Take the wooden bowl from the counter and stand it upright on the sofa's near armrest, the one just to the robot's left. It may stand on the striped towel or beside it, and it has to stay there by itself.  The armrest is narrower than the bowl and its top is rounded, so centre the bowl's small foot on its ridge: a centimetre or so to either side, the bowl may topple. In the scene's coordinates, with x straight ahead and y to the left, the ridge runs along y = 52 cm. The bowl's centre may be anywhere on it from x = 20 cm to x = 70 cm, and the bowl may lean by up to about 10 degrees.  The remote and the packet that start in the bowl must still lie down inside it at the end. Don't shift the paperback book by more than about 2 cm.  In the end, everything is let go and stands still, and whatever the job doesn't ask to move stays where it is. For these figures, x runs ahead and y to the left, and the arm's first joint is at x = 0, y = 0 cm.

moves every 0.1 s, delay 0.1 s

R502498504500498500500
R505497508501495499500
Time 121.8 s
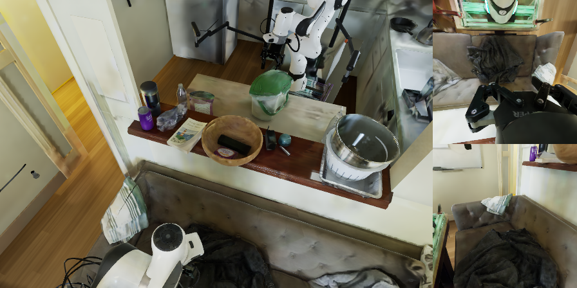C550 R467738314492599507407490536087e428673197

R510492517501489498500
R516487526502485497500
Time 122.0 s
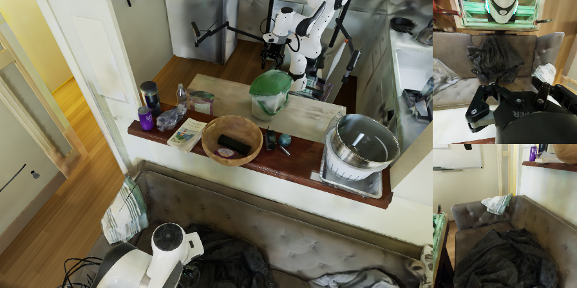C550 R467738314492599507406490534087e429673197

R523481538503479496500
R528477546503474495500
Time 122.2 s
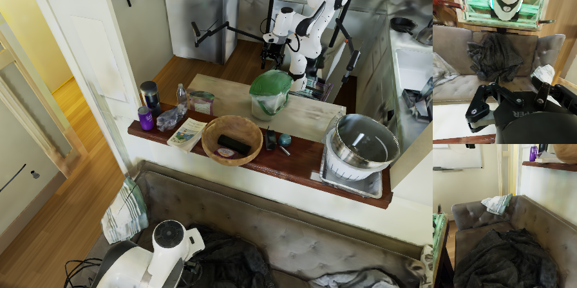C550 R468737317493599509404491526087e430671199

R534474555503469494500
R537473561502466494500
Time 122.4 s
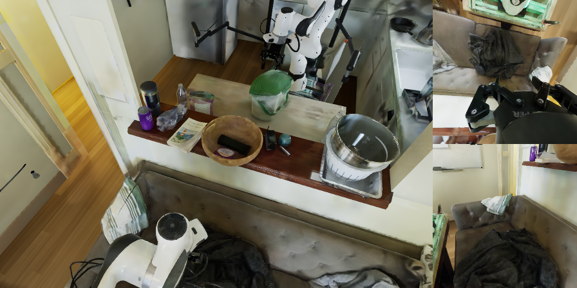C550 R472734323494599510401493513087e434668203

R539472565502464493500
R540471567502464493500
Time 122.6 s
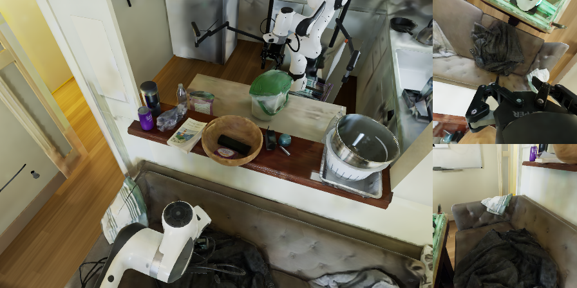C550 R476730330495599512400496496087e439664209

R541471568503463493500
R541470567503463492500
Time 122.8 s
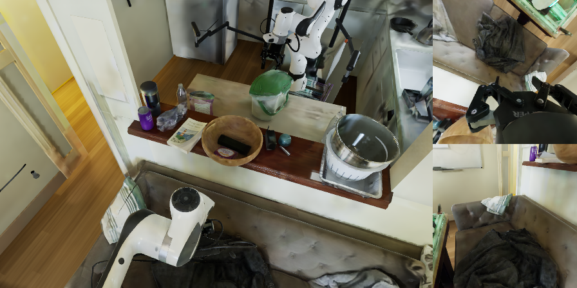C550 R481726339496599513403499478087e443660217

R542470567503463492500
R542470567503463491500
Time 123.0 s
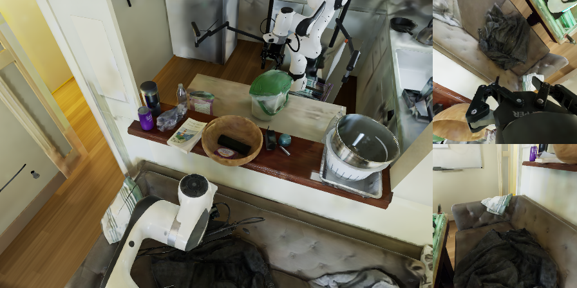C550 R487722348496599514408502460087e447658225

R542472568504463491500
R541473569504463492500
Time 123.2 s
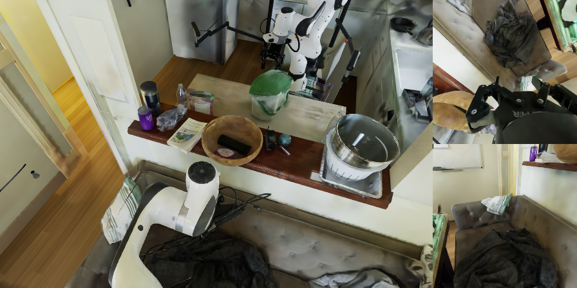C550 R492719356498599515418507443087e449656234

R540476571504463493500
R539477573504463494500
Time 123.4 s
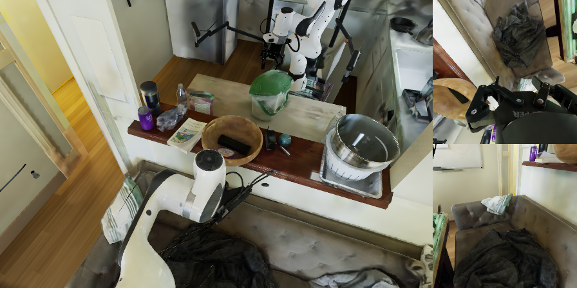C550 R498715364499599517430512429087e451656242

R539480573504463493500
R539482573504463493500
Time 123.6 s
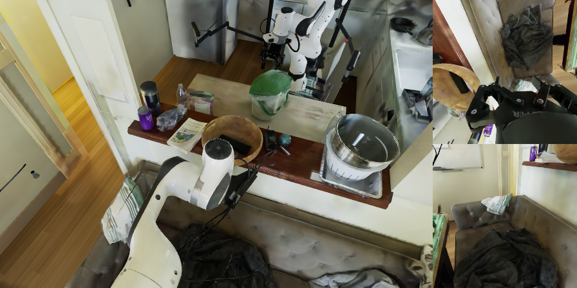C550 R504713374499598520445516418087e453656252

R537486569503465493500
R535488565502467494500
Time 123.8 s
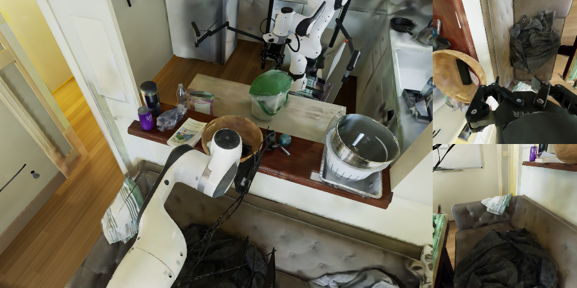C550 R509711384499597523462520410087e454657262

R533491558501470494500
R531493554501472495500
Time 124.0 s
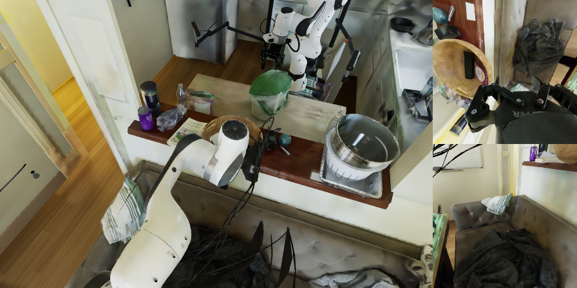C550 R514710392498597524477523405087e455660272

R527495547501475496500
R523496542501478496500
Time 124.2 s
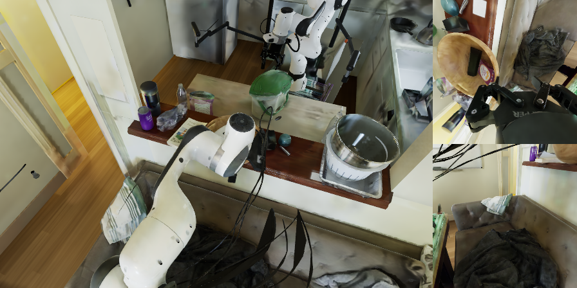C550 R518710399497597524491524403087e458664281

R518496535501482497500
R514495530502484498500
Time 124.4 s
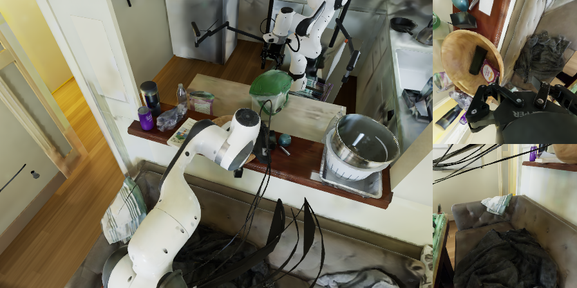C550 R522711404497597524501524403087e460669288

R510494524502488499500
R508494518501490500500
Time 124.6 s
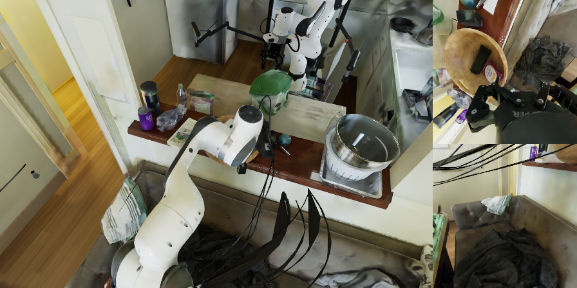C550 R524711408497597525508525403087e463672292

R504494513501493500500
R502494510501495501500
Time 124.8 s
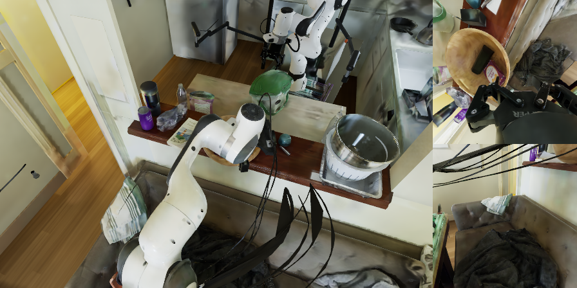C550 R525711410497597525512525404087e465675295

R500494507501496501500
R499494505501497501500
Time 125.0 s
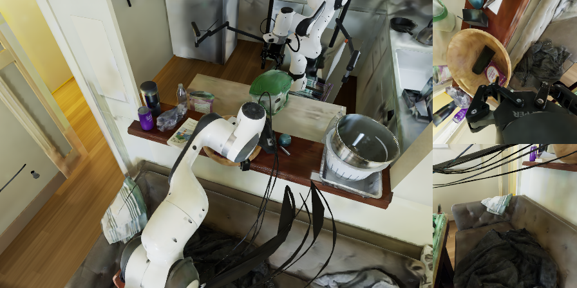C550 R526711411497597525514525404087e466676296

R499494503
R498495502
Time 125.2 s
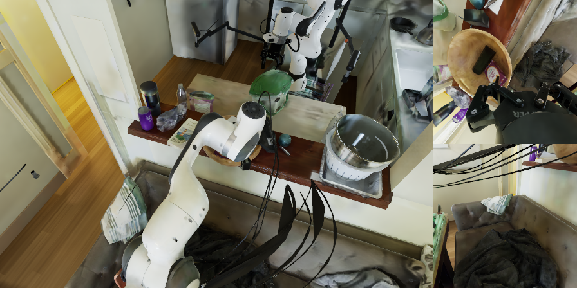C550 R526711412497597525515525404087e466677297

R498495502
R499496502
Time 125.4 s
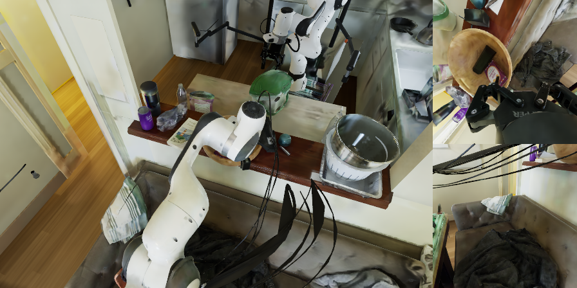C550 R526710412497597525515525404087e466677297

R499497501
R500499501
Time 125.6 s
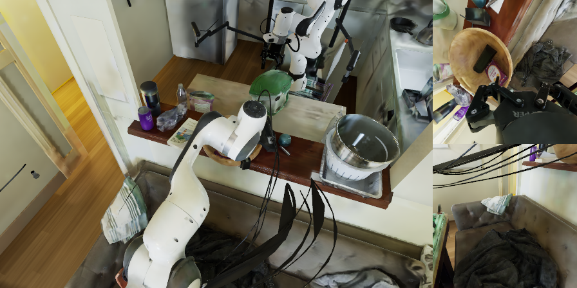C550 R525710412496597525516526405087e467677297

hold
hold
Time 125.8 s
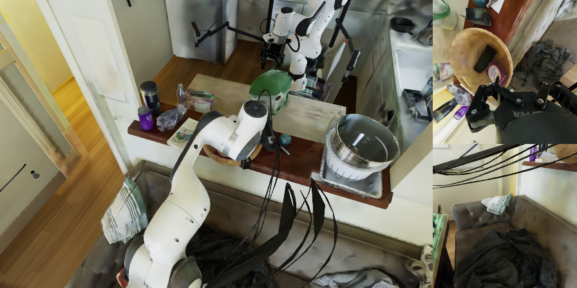C550 R526709412495597525516526405087e467678297

hold
hold
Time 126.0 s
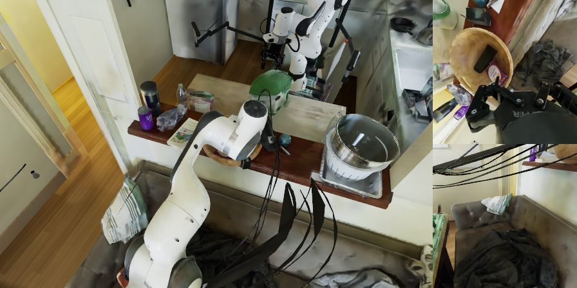C550 R526709412495597525516526405087e467678298

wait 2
R500504501
R500508503
R501519508
R502528513
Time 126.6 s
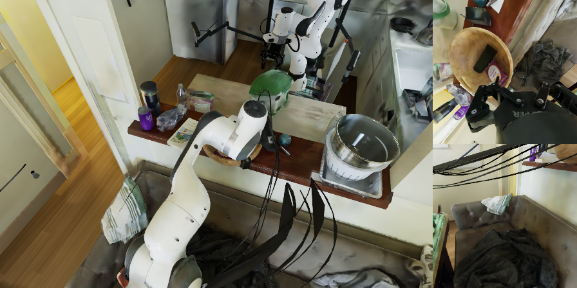C550 R525710412495597525516525405087e467678298

R502535515
R503539516
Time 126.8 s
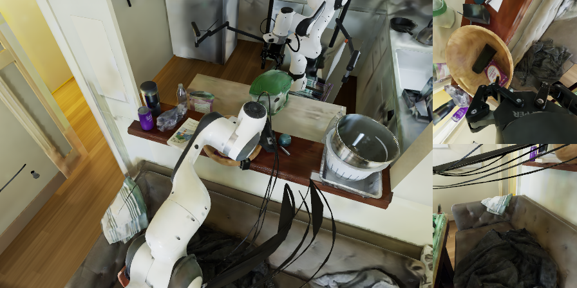C550 R525714414495597524516524404087e467679299

R502536514
R500532511
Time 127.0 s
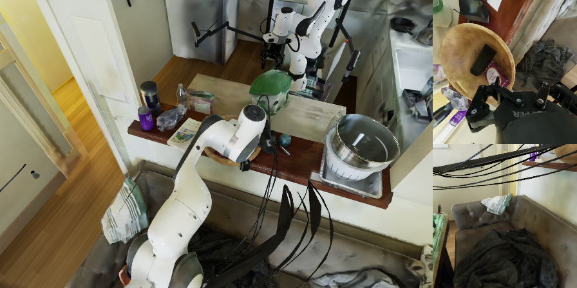C550 R526720416495597524516524404087e468680300

R499523508502501499465
R498517506502500499465
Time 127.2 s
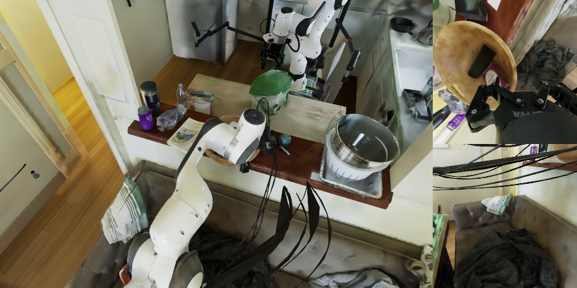C550 R526725417494597523516524404086e468681301

R498511504502500499468
R498508504502500499478
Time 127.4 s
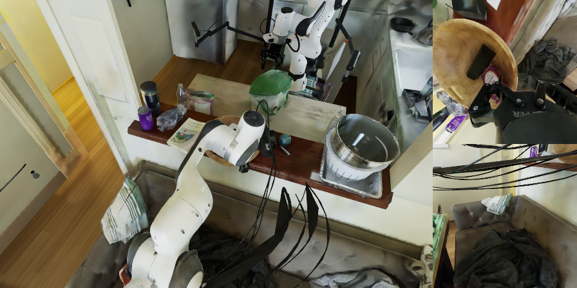C550 R526727418494597523516524404069e467681301

R499506503502500499460
R499504503502500499460
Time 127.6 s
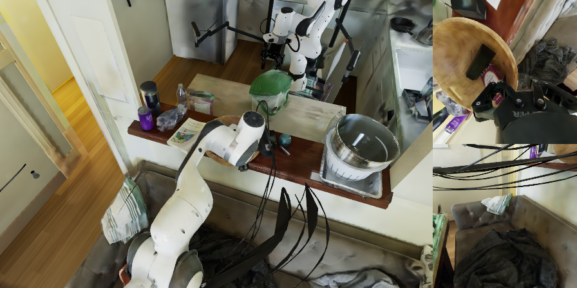C550 R526728418494597523516524404053e467681301

R499504503502500499460
R499503503502500499460
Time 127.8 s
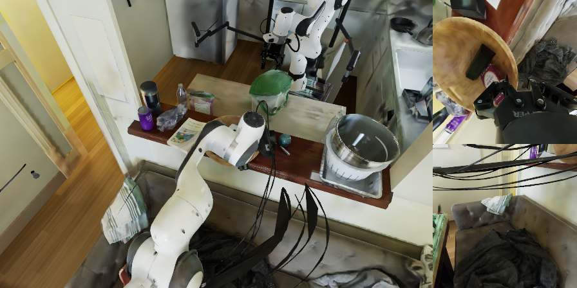C550 R526728418494597523516524404039e467681301

R499503503502500499465
R498503502502500499475
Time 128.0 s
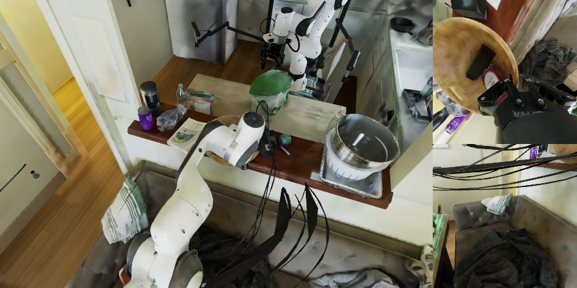C550 R526728418494597524516524404020e467681301

R498501500501500499485
R500496501502501499488
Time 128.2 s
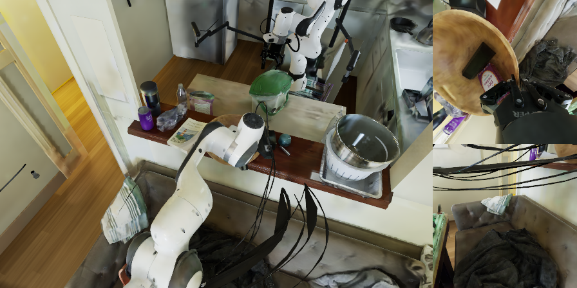C550 R526730419494597523517524404011e467681301

R499492500502501499489
R499491499502501499490
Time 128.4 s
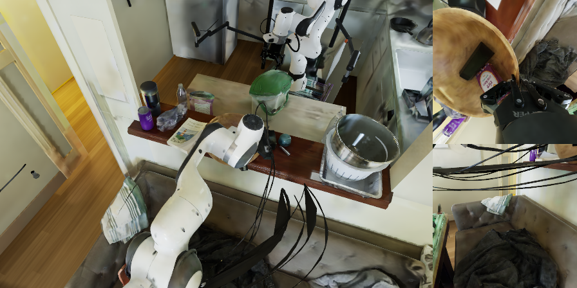C550 R526731419494597524516524404010e467681301

R499490499501501499490
R500490499
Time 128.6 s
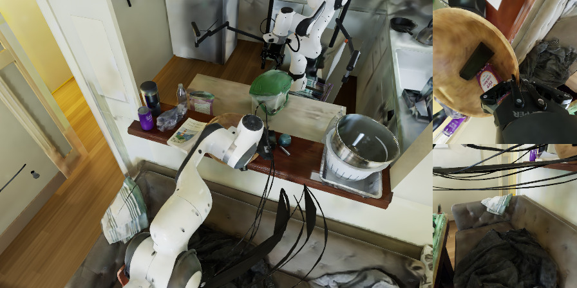C550 R525731419495597524516525405010e466680301

R501490500
R502491499
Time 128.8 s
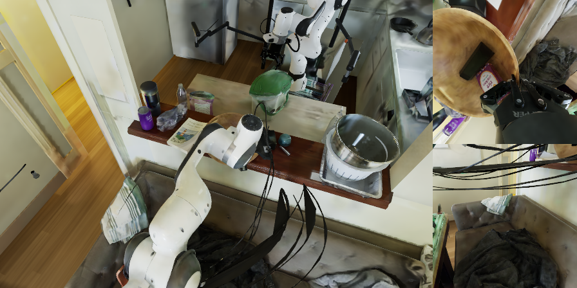C550 R525731419495597524516525405010e466680300

R503493499
R502496500
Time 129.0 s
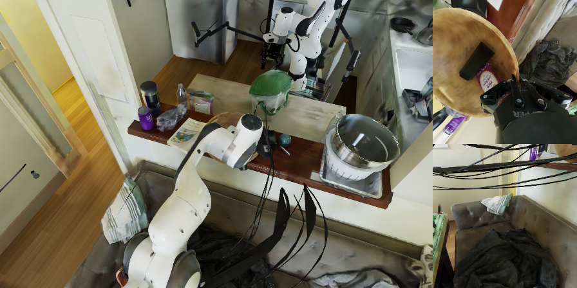C550 R525729419495597525516525405010e466680300

hold
hold
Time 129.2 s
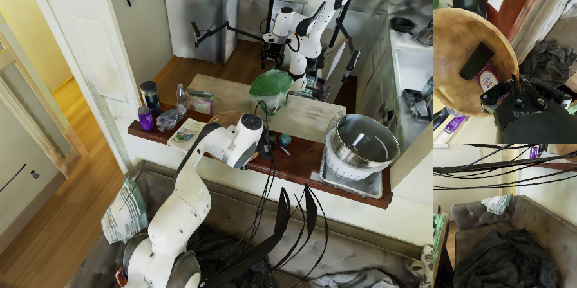C550 R526728418495597525516526405010e466679300

hold
hold
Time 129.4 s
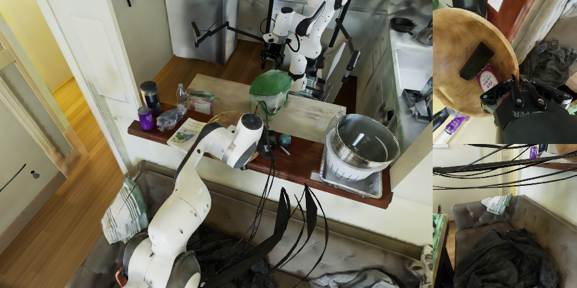C550 R526728418496597525516526405010e466679300

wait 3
R500498501
R500495500
R499488499
R499481498
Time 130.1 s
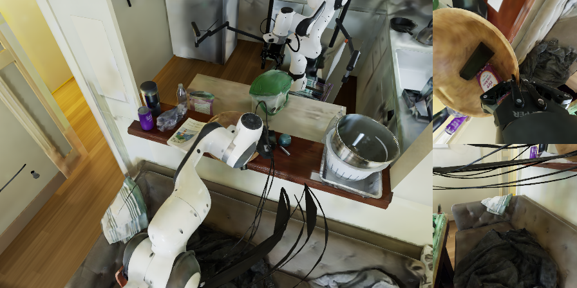C550 R525728418496597525516525405010e466679300

R495471493
R491463488
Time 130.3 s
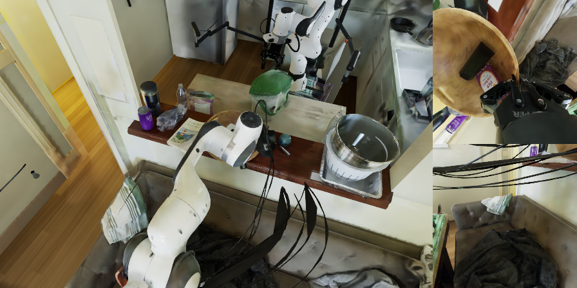C550 R525726418496597525516525405010e466679300

R476465477
R462469467
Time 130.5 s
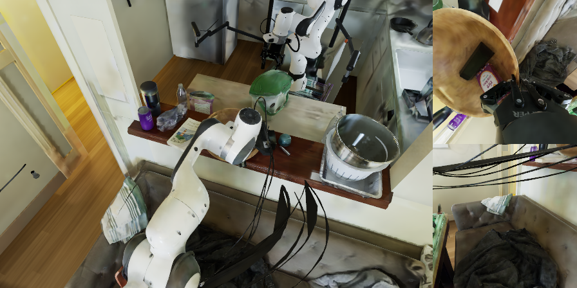C550 R524721417496597525516525404010e465678299

R442480456
R428491447
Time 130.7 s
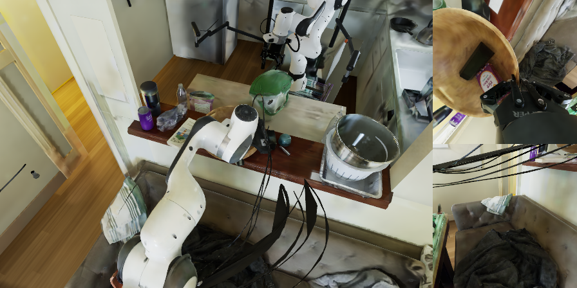C550 R520716414498597524515525404010e463674295

R420501443500499502490
R416508440
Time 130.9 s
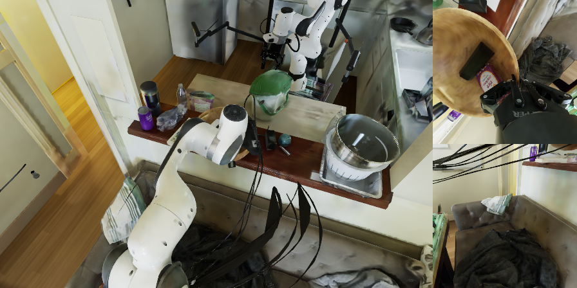C550 R511713409498597523515523404010e458668287

R414516442500498502490
R415521446
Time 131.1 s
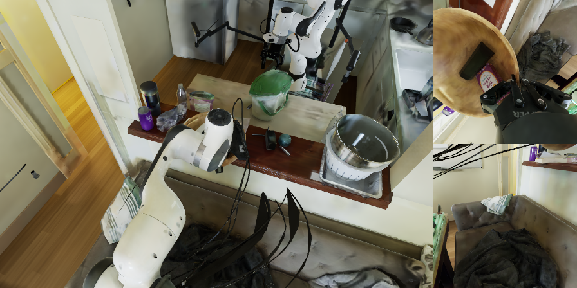C550 R499714402497598522515522404010e454662277

R416527453
R419532460502499500490
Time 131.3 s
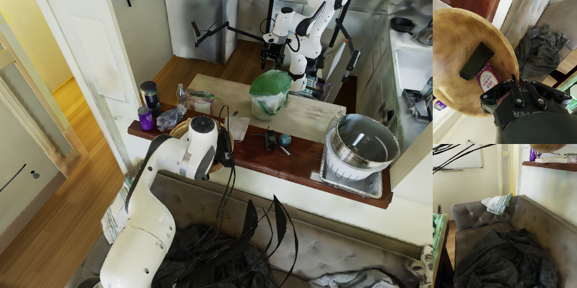C550 R486716396496598520515520403010e451658268

R421537467
R424540472502500499490
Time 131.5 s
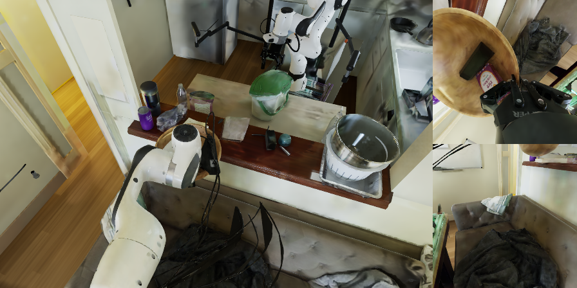C550 R473721391495598519515520403010e449657261

R427543479502500499490
R430545484502499498490
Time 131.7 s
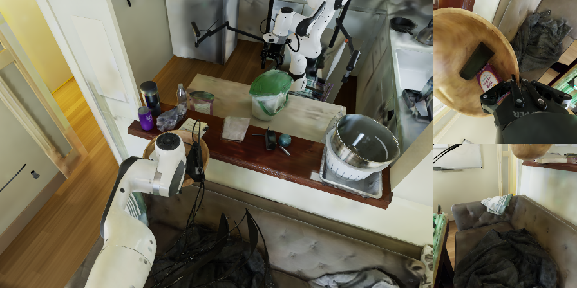C550 R460727388495598518515519403010e448656256

R432546488
R434546491502499498490
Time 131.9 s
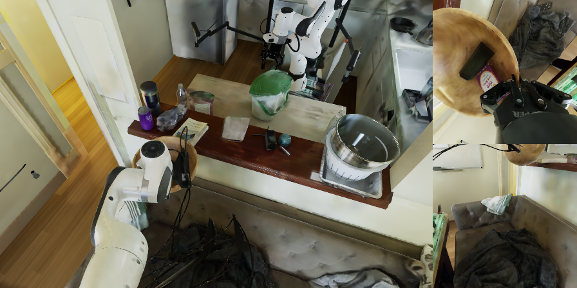C550 R449735386495598517515518403010e446656255

R434545492
R435545494
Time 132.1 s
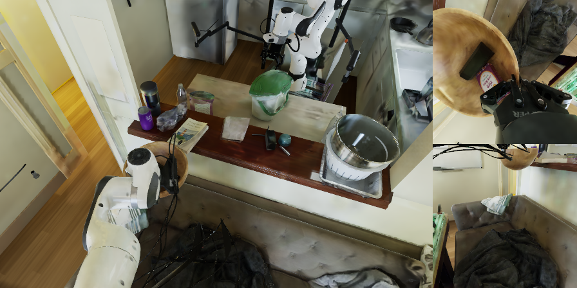C550 R437742384496599516516517403010e445656255

R435546497502500498490
R435547499
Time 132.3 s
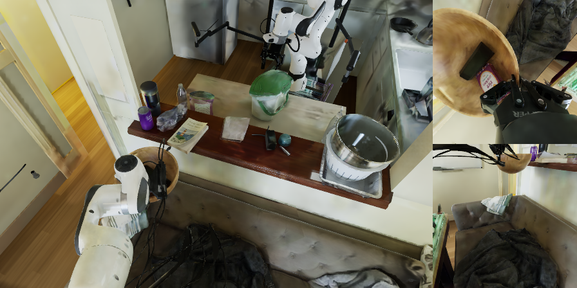C550 R426749383496599516516517403010e444656256

R435548500501500498490
R435548502
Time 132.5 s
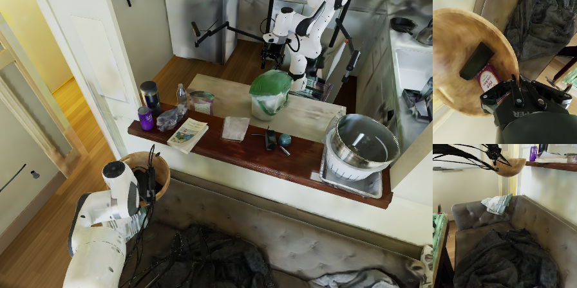C550 R415756381496599515515516402010e442656259

R435548502501499499490
R434548503
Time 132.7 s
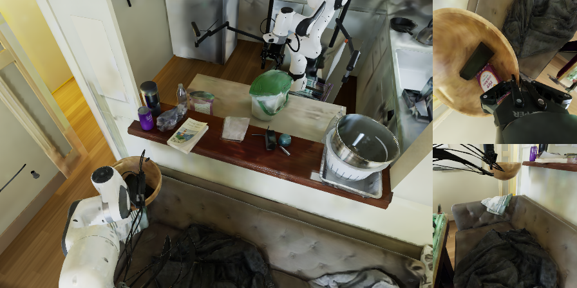C550 R405763381497599514515515402010e439657264

R435549503501499499490
R435549505
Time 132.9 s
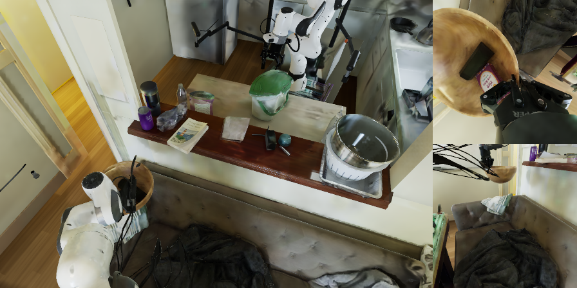C550 R394771379497599514515514402010e436659269

R441551508501499498490
R448554510
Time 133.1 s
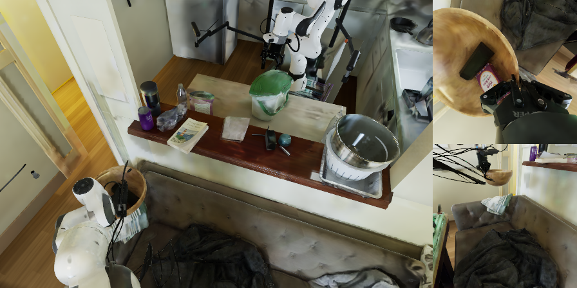C550 R384779378497599513515513402010e433661274

R461555511
R471555511
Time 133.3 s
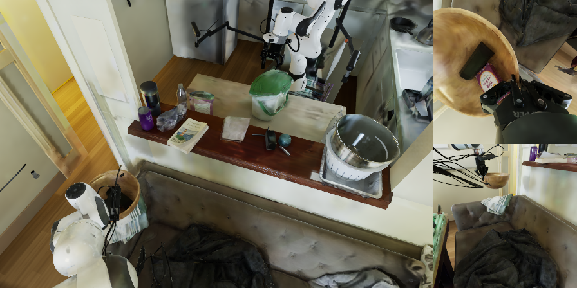C550 R376787378498599513515513402010e430664280

R482550511
R489545510
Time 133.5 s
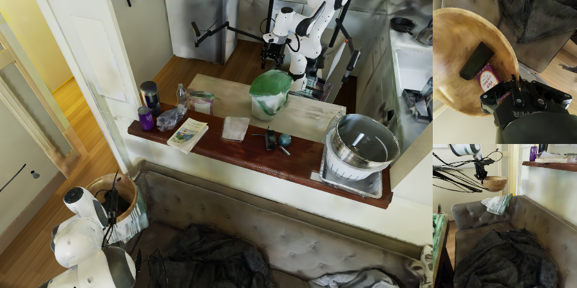C550 R371795378498599512515512402010e427668286

R495536509
R499530509502498499490
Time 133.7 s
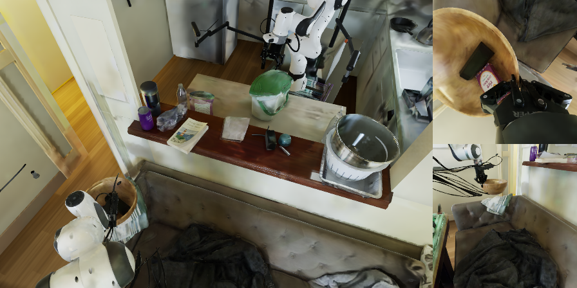C550 R369802378497599512515512402010e425671290

R501521508502498499490
R502515507503498499490
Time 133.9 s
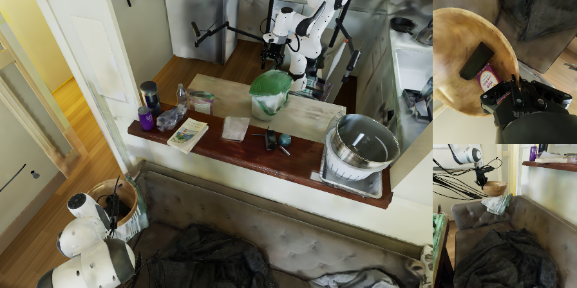C550 R369807379497599511514512402010e424673293

R502509507503498499490
R502505506503498499490
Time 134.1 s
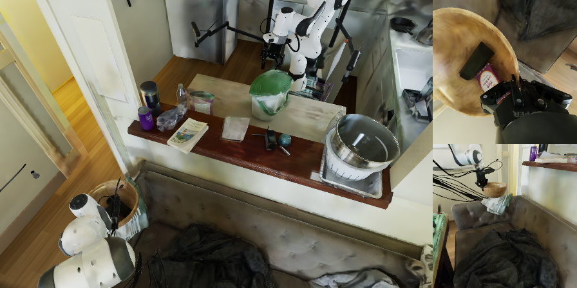C550 R369810379497599511514512402010e423674294

R501502505503498499490
R501500504503498499490
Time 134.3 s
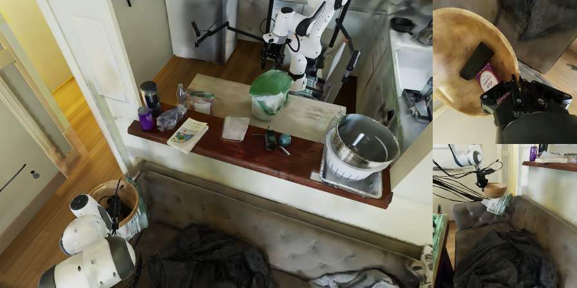C550 R369810380497599511514512402010e423675295

R502500504503498499490
R502500503503498499490
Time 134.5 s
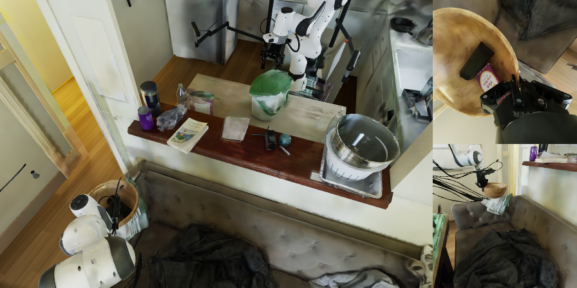C550 R369810380497599512514512402010e423675295

R503501503503498499490
R503501502502498499490
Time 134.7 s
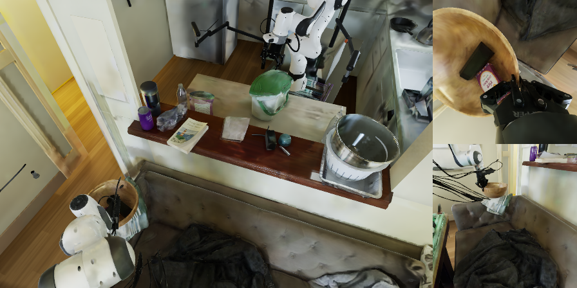C550 R369810380497599513515513402010e423675295

R502501500
R502501499
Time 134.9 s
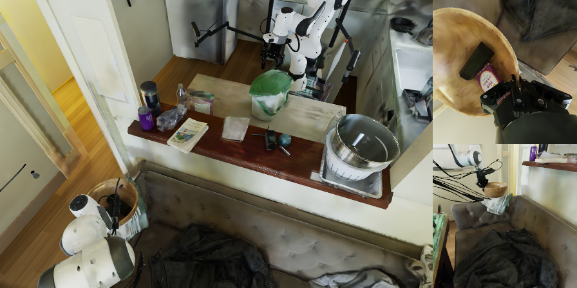C550 R369810381498599514516514402010e422675295

R501500498
R501500498
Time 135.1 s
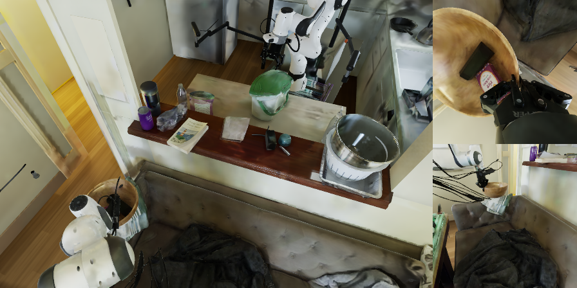C550 R369810381498599514516514402010e422675295

R501500498
R502502498
R502503498
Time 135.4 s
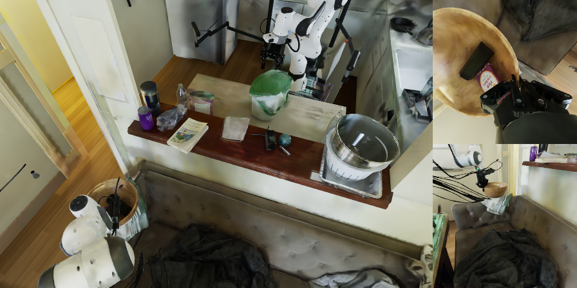C550 R369811381498599514516514402010e422675295

R502505499
R501505499
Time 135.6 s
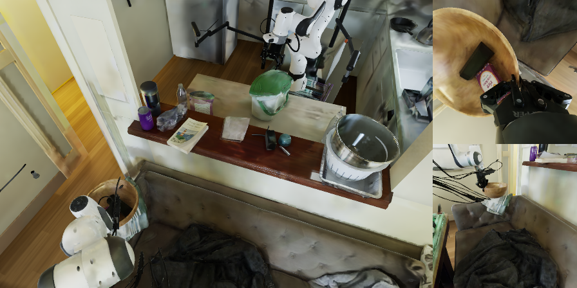C550 R369811381498599514516514402010e422675295

R500506500
R500506500
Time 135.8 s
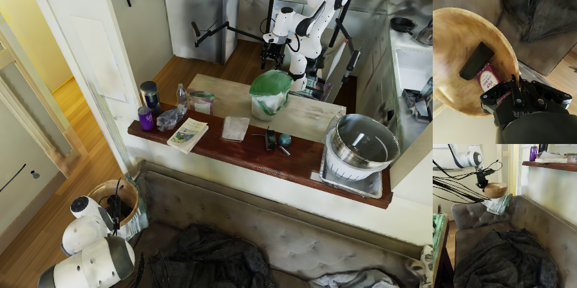C550 R370812380498599514516514402010e422675295

R499506500
R499506500
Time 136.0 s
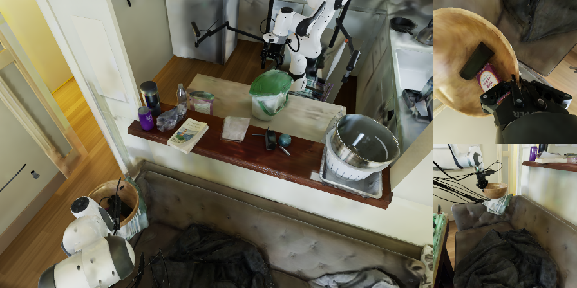C550 R370813380498599514517514402010e422676295

R499506501
R500506501
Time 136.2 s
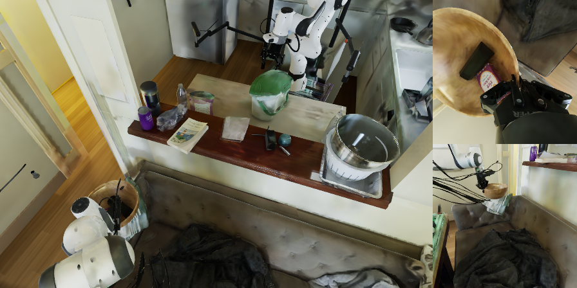C550 R370814380498599514517514402010e422676296

R500506501499500500490
R500507501
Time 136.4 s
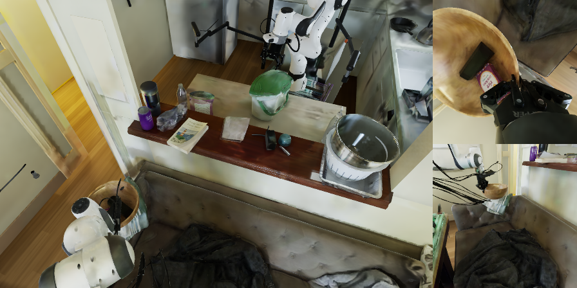C550 R370814380498599514517514402010e422676296

R500508501
R500509501
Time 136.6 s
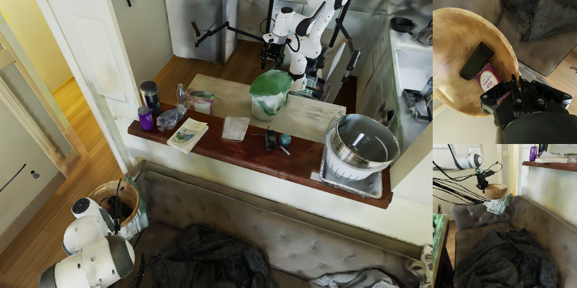C550 R370814380498599514517514402010e422677296

R500500500500500500490
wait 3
R500501499500500500540
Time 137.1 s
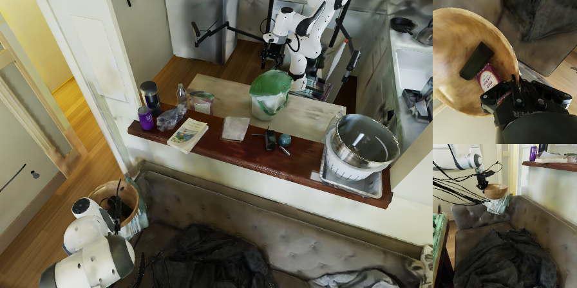C550 R369815380497599514517515403010e422677296

R500502499500500500540
R501502499499500500540
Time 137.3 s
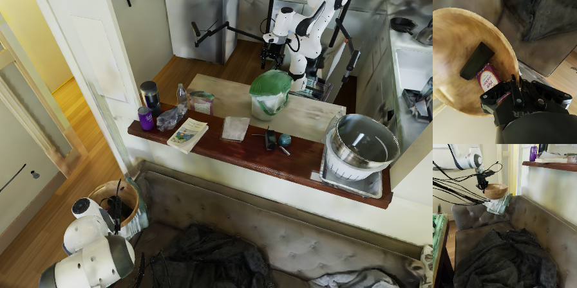C550 R369814381497599515517516403015e422677296

R504506494497501498540
R506505491496501498540
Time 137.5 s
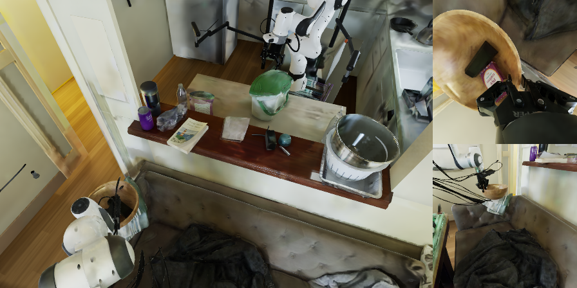C550 R368812382496598517517518403034e422676296

R506501490496501498540
R507491487496501498539
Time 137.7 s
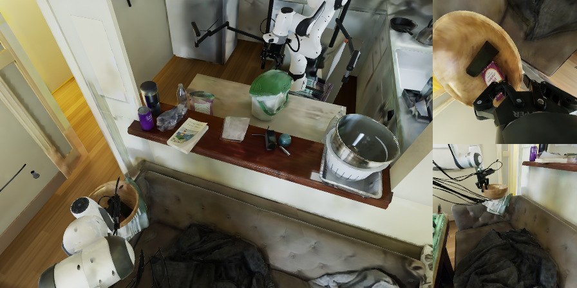C550 R368811383495598518517518403052e422676295

R508481484495501498530
R509469480494501497520
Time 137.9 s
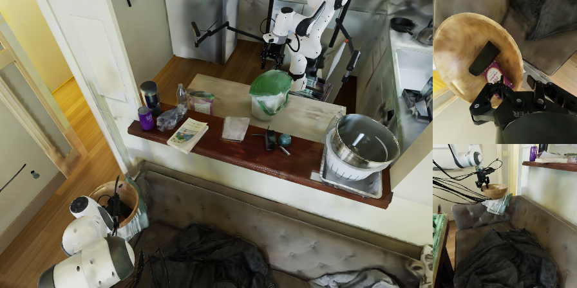C550 R368808384495598519517520403071e422675294

R510461474493501497511
R511461471493501497500
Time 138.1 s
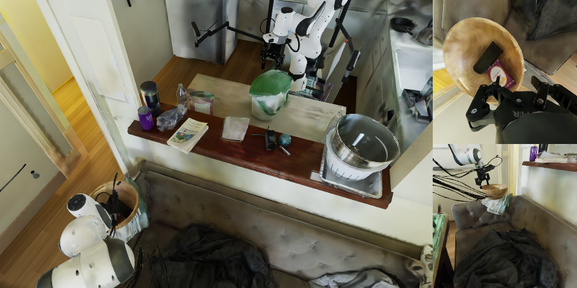C550 R367802385495598520517521404086e424672291

R511464470492500497500
R512475471492500498500
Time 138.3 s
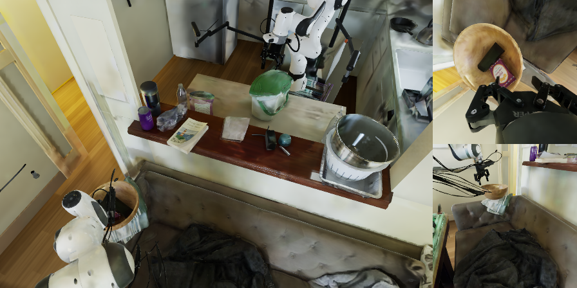C550 R367794384496598521516522404087e425669287

R511485473491499498500
R511497475491499498500
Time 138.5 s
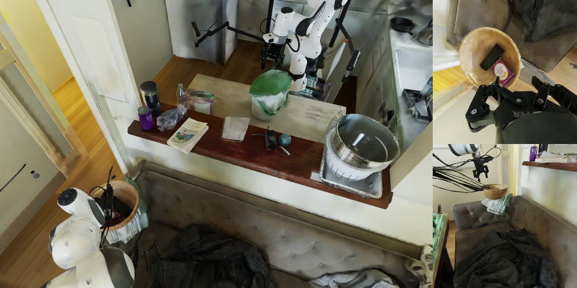C550 R368787383496598522516522404087e427666283

R510504477491499498500
R509510478491499498500
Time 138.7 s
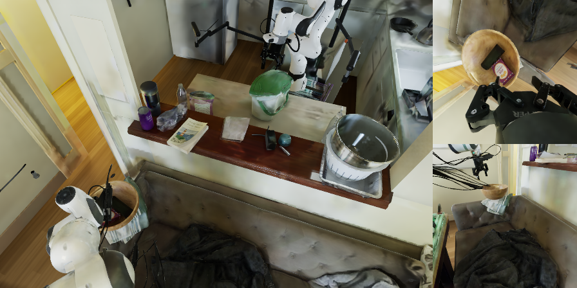C550 R368784382496598522515522404087e428665281

R508513479491499498500
R507514480491499498500
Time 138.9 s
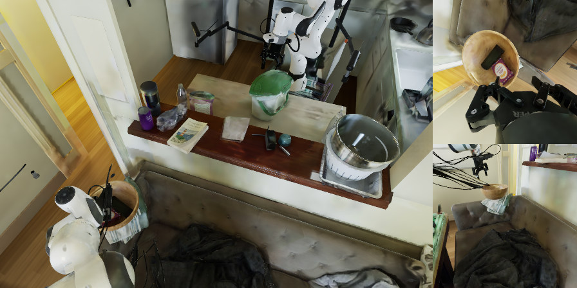C550 R368784381496598521515522404087e428665280

R507514480492499498500
R507514481492499498500
R507514481492499498500
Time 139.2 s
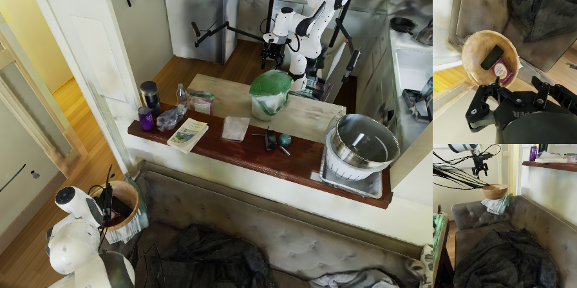C550 R369784381497598521515521403087e428665280

R506511484493499499500
R503507490495499499500
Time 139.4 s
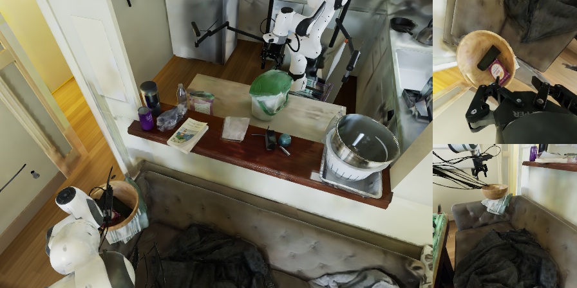C550 R370786378497598517516517403087e428665280

R502503496
hold
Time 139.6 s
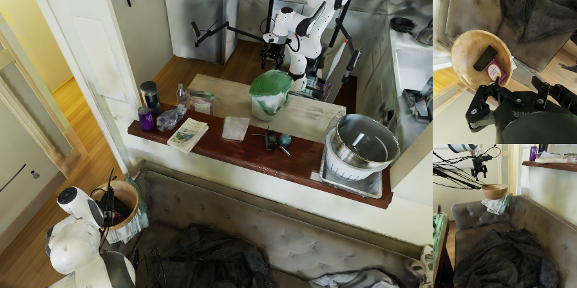C550 R370787376498599514516515402087e428665281

hold
R499500502
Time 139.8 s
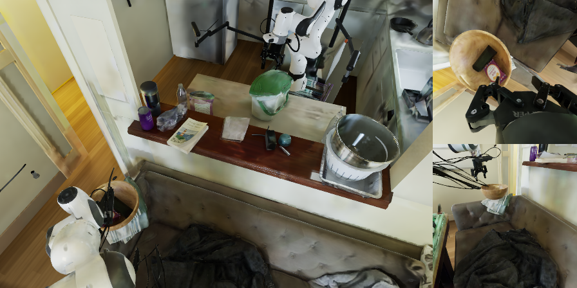C550 R371787376498599514517514402087e428665281

R498500502
R499500502
R499500502
R499500502
R499500502
R499500502
R499500502
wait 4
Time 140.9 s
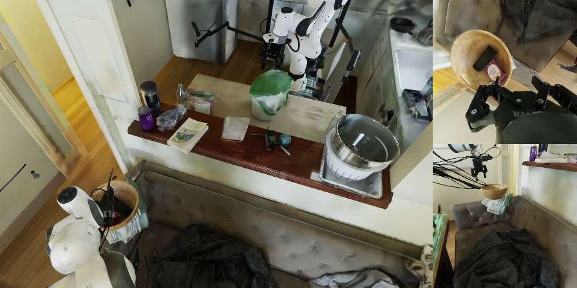C550 R370787376498599514517514402087e428665281

hold
hold
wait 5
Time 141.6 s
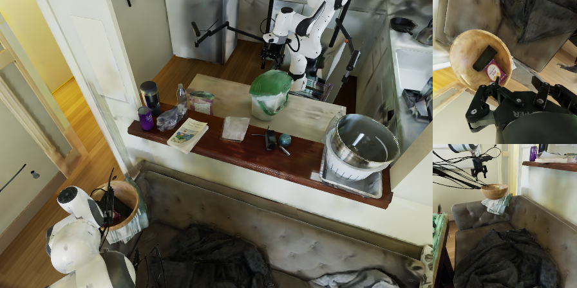C550 R370787376498599514517514402087e428665281

hold
hold
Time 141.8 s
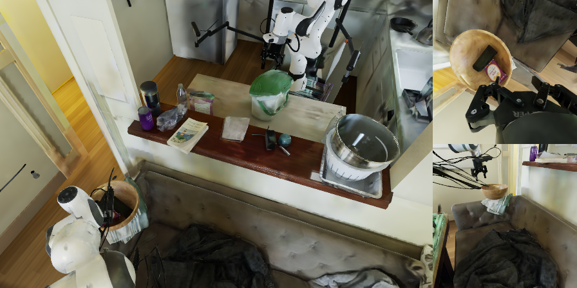C550 R370787376498599514517514402087e428665281

hold
hold
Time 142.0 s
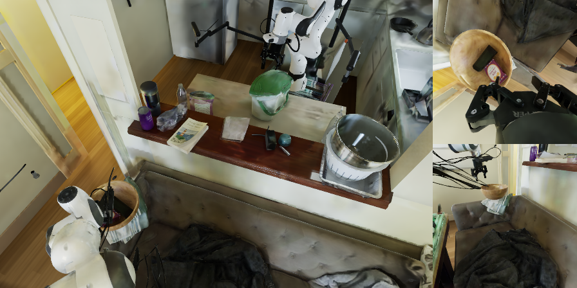C550 R370787377498599514517514402087e428665281

hold
hold
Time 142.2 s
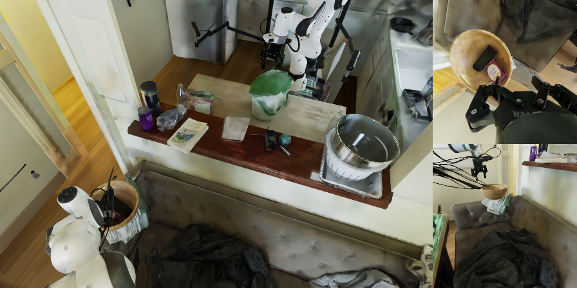C550 R370787377498599514517514402087e428665281

done
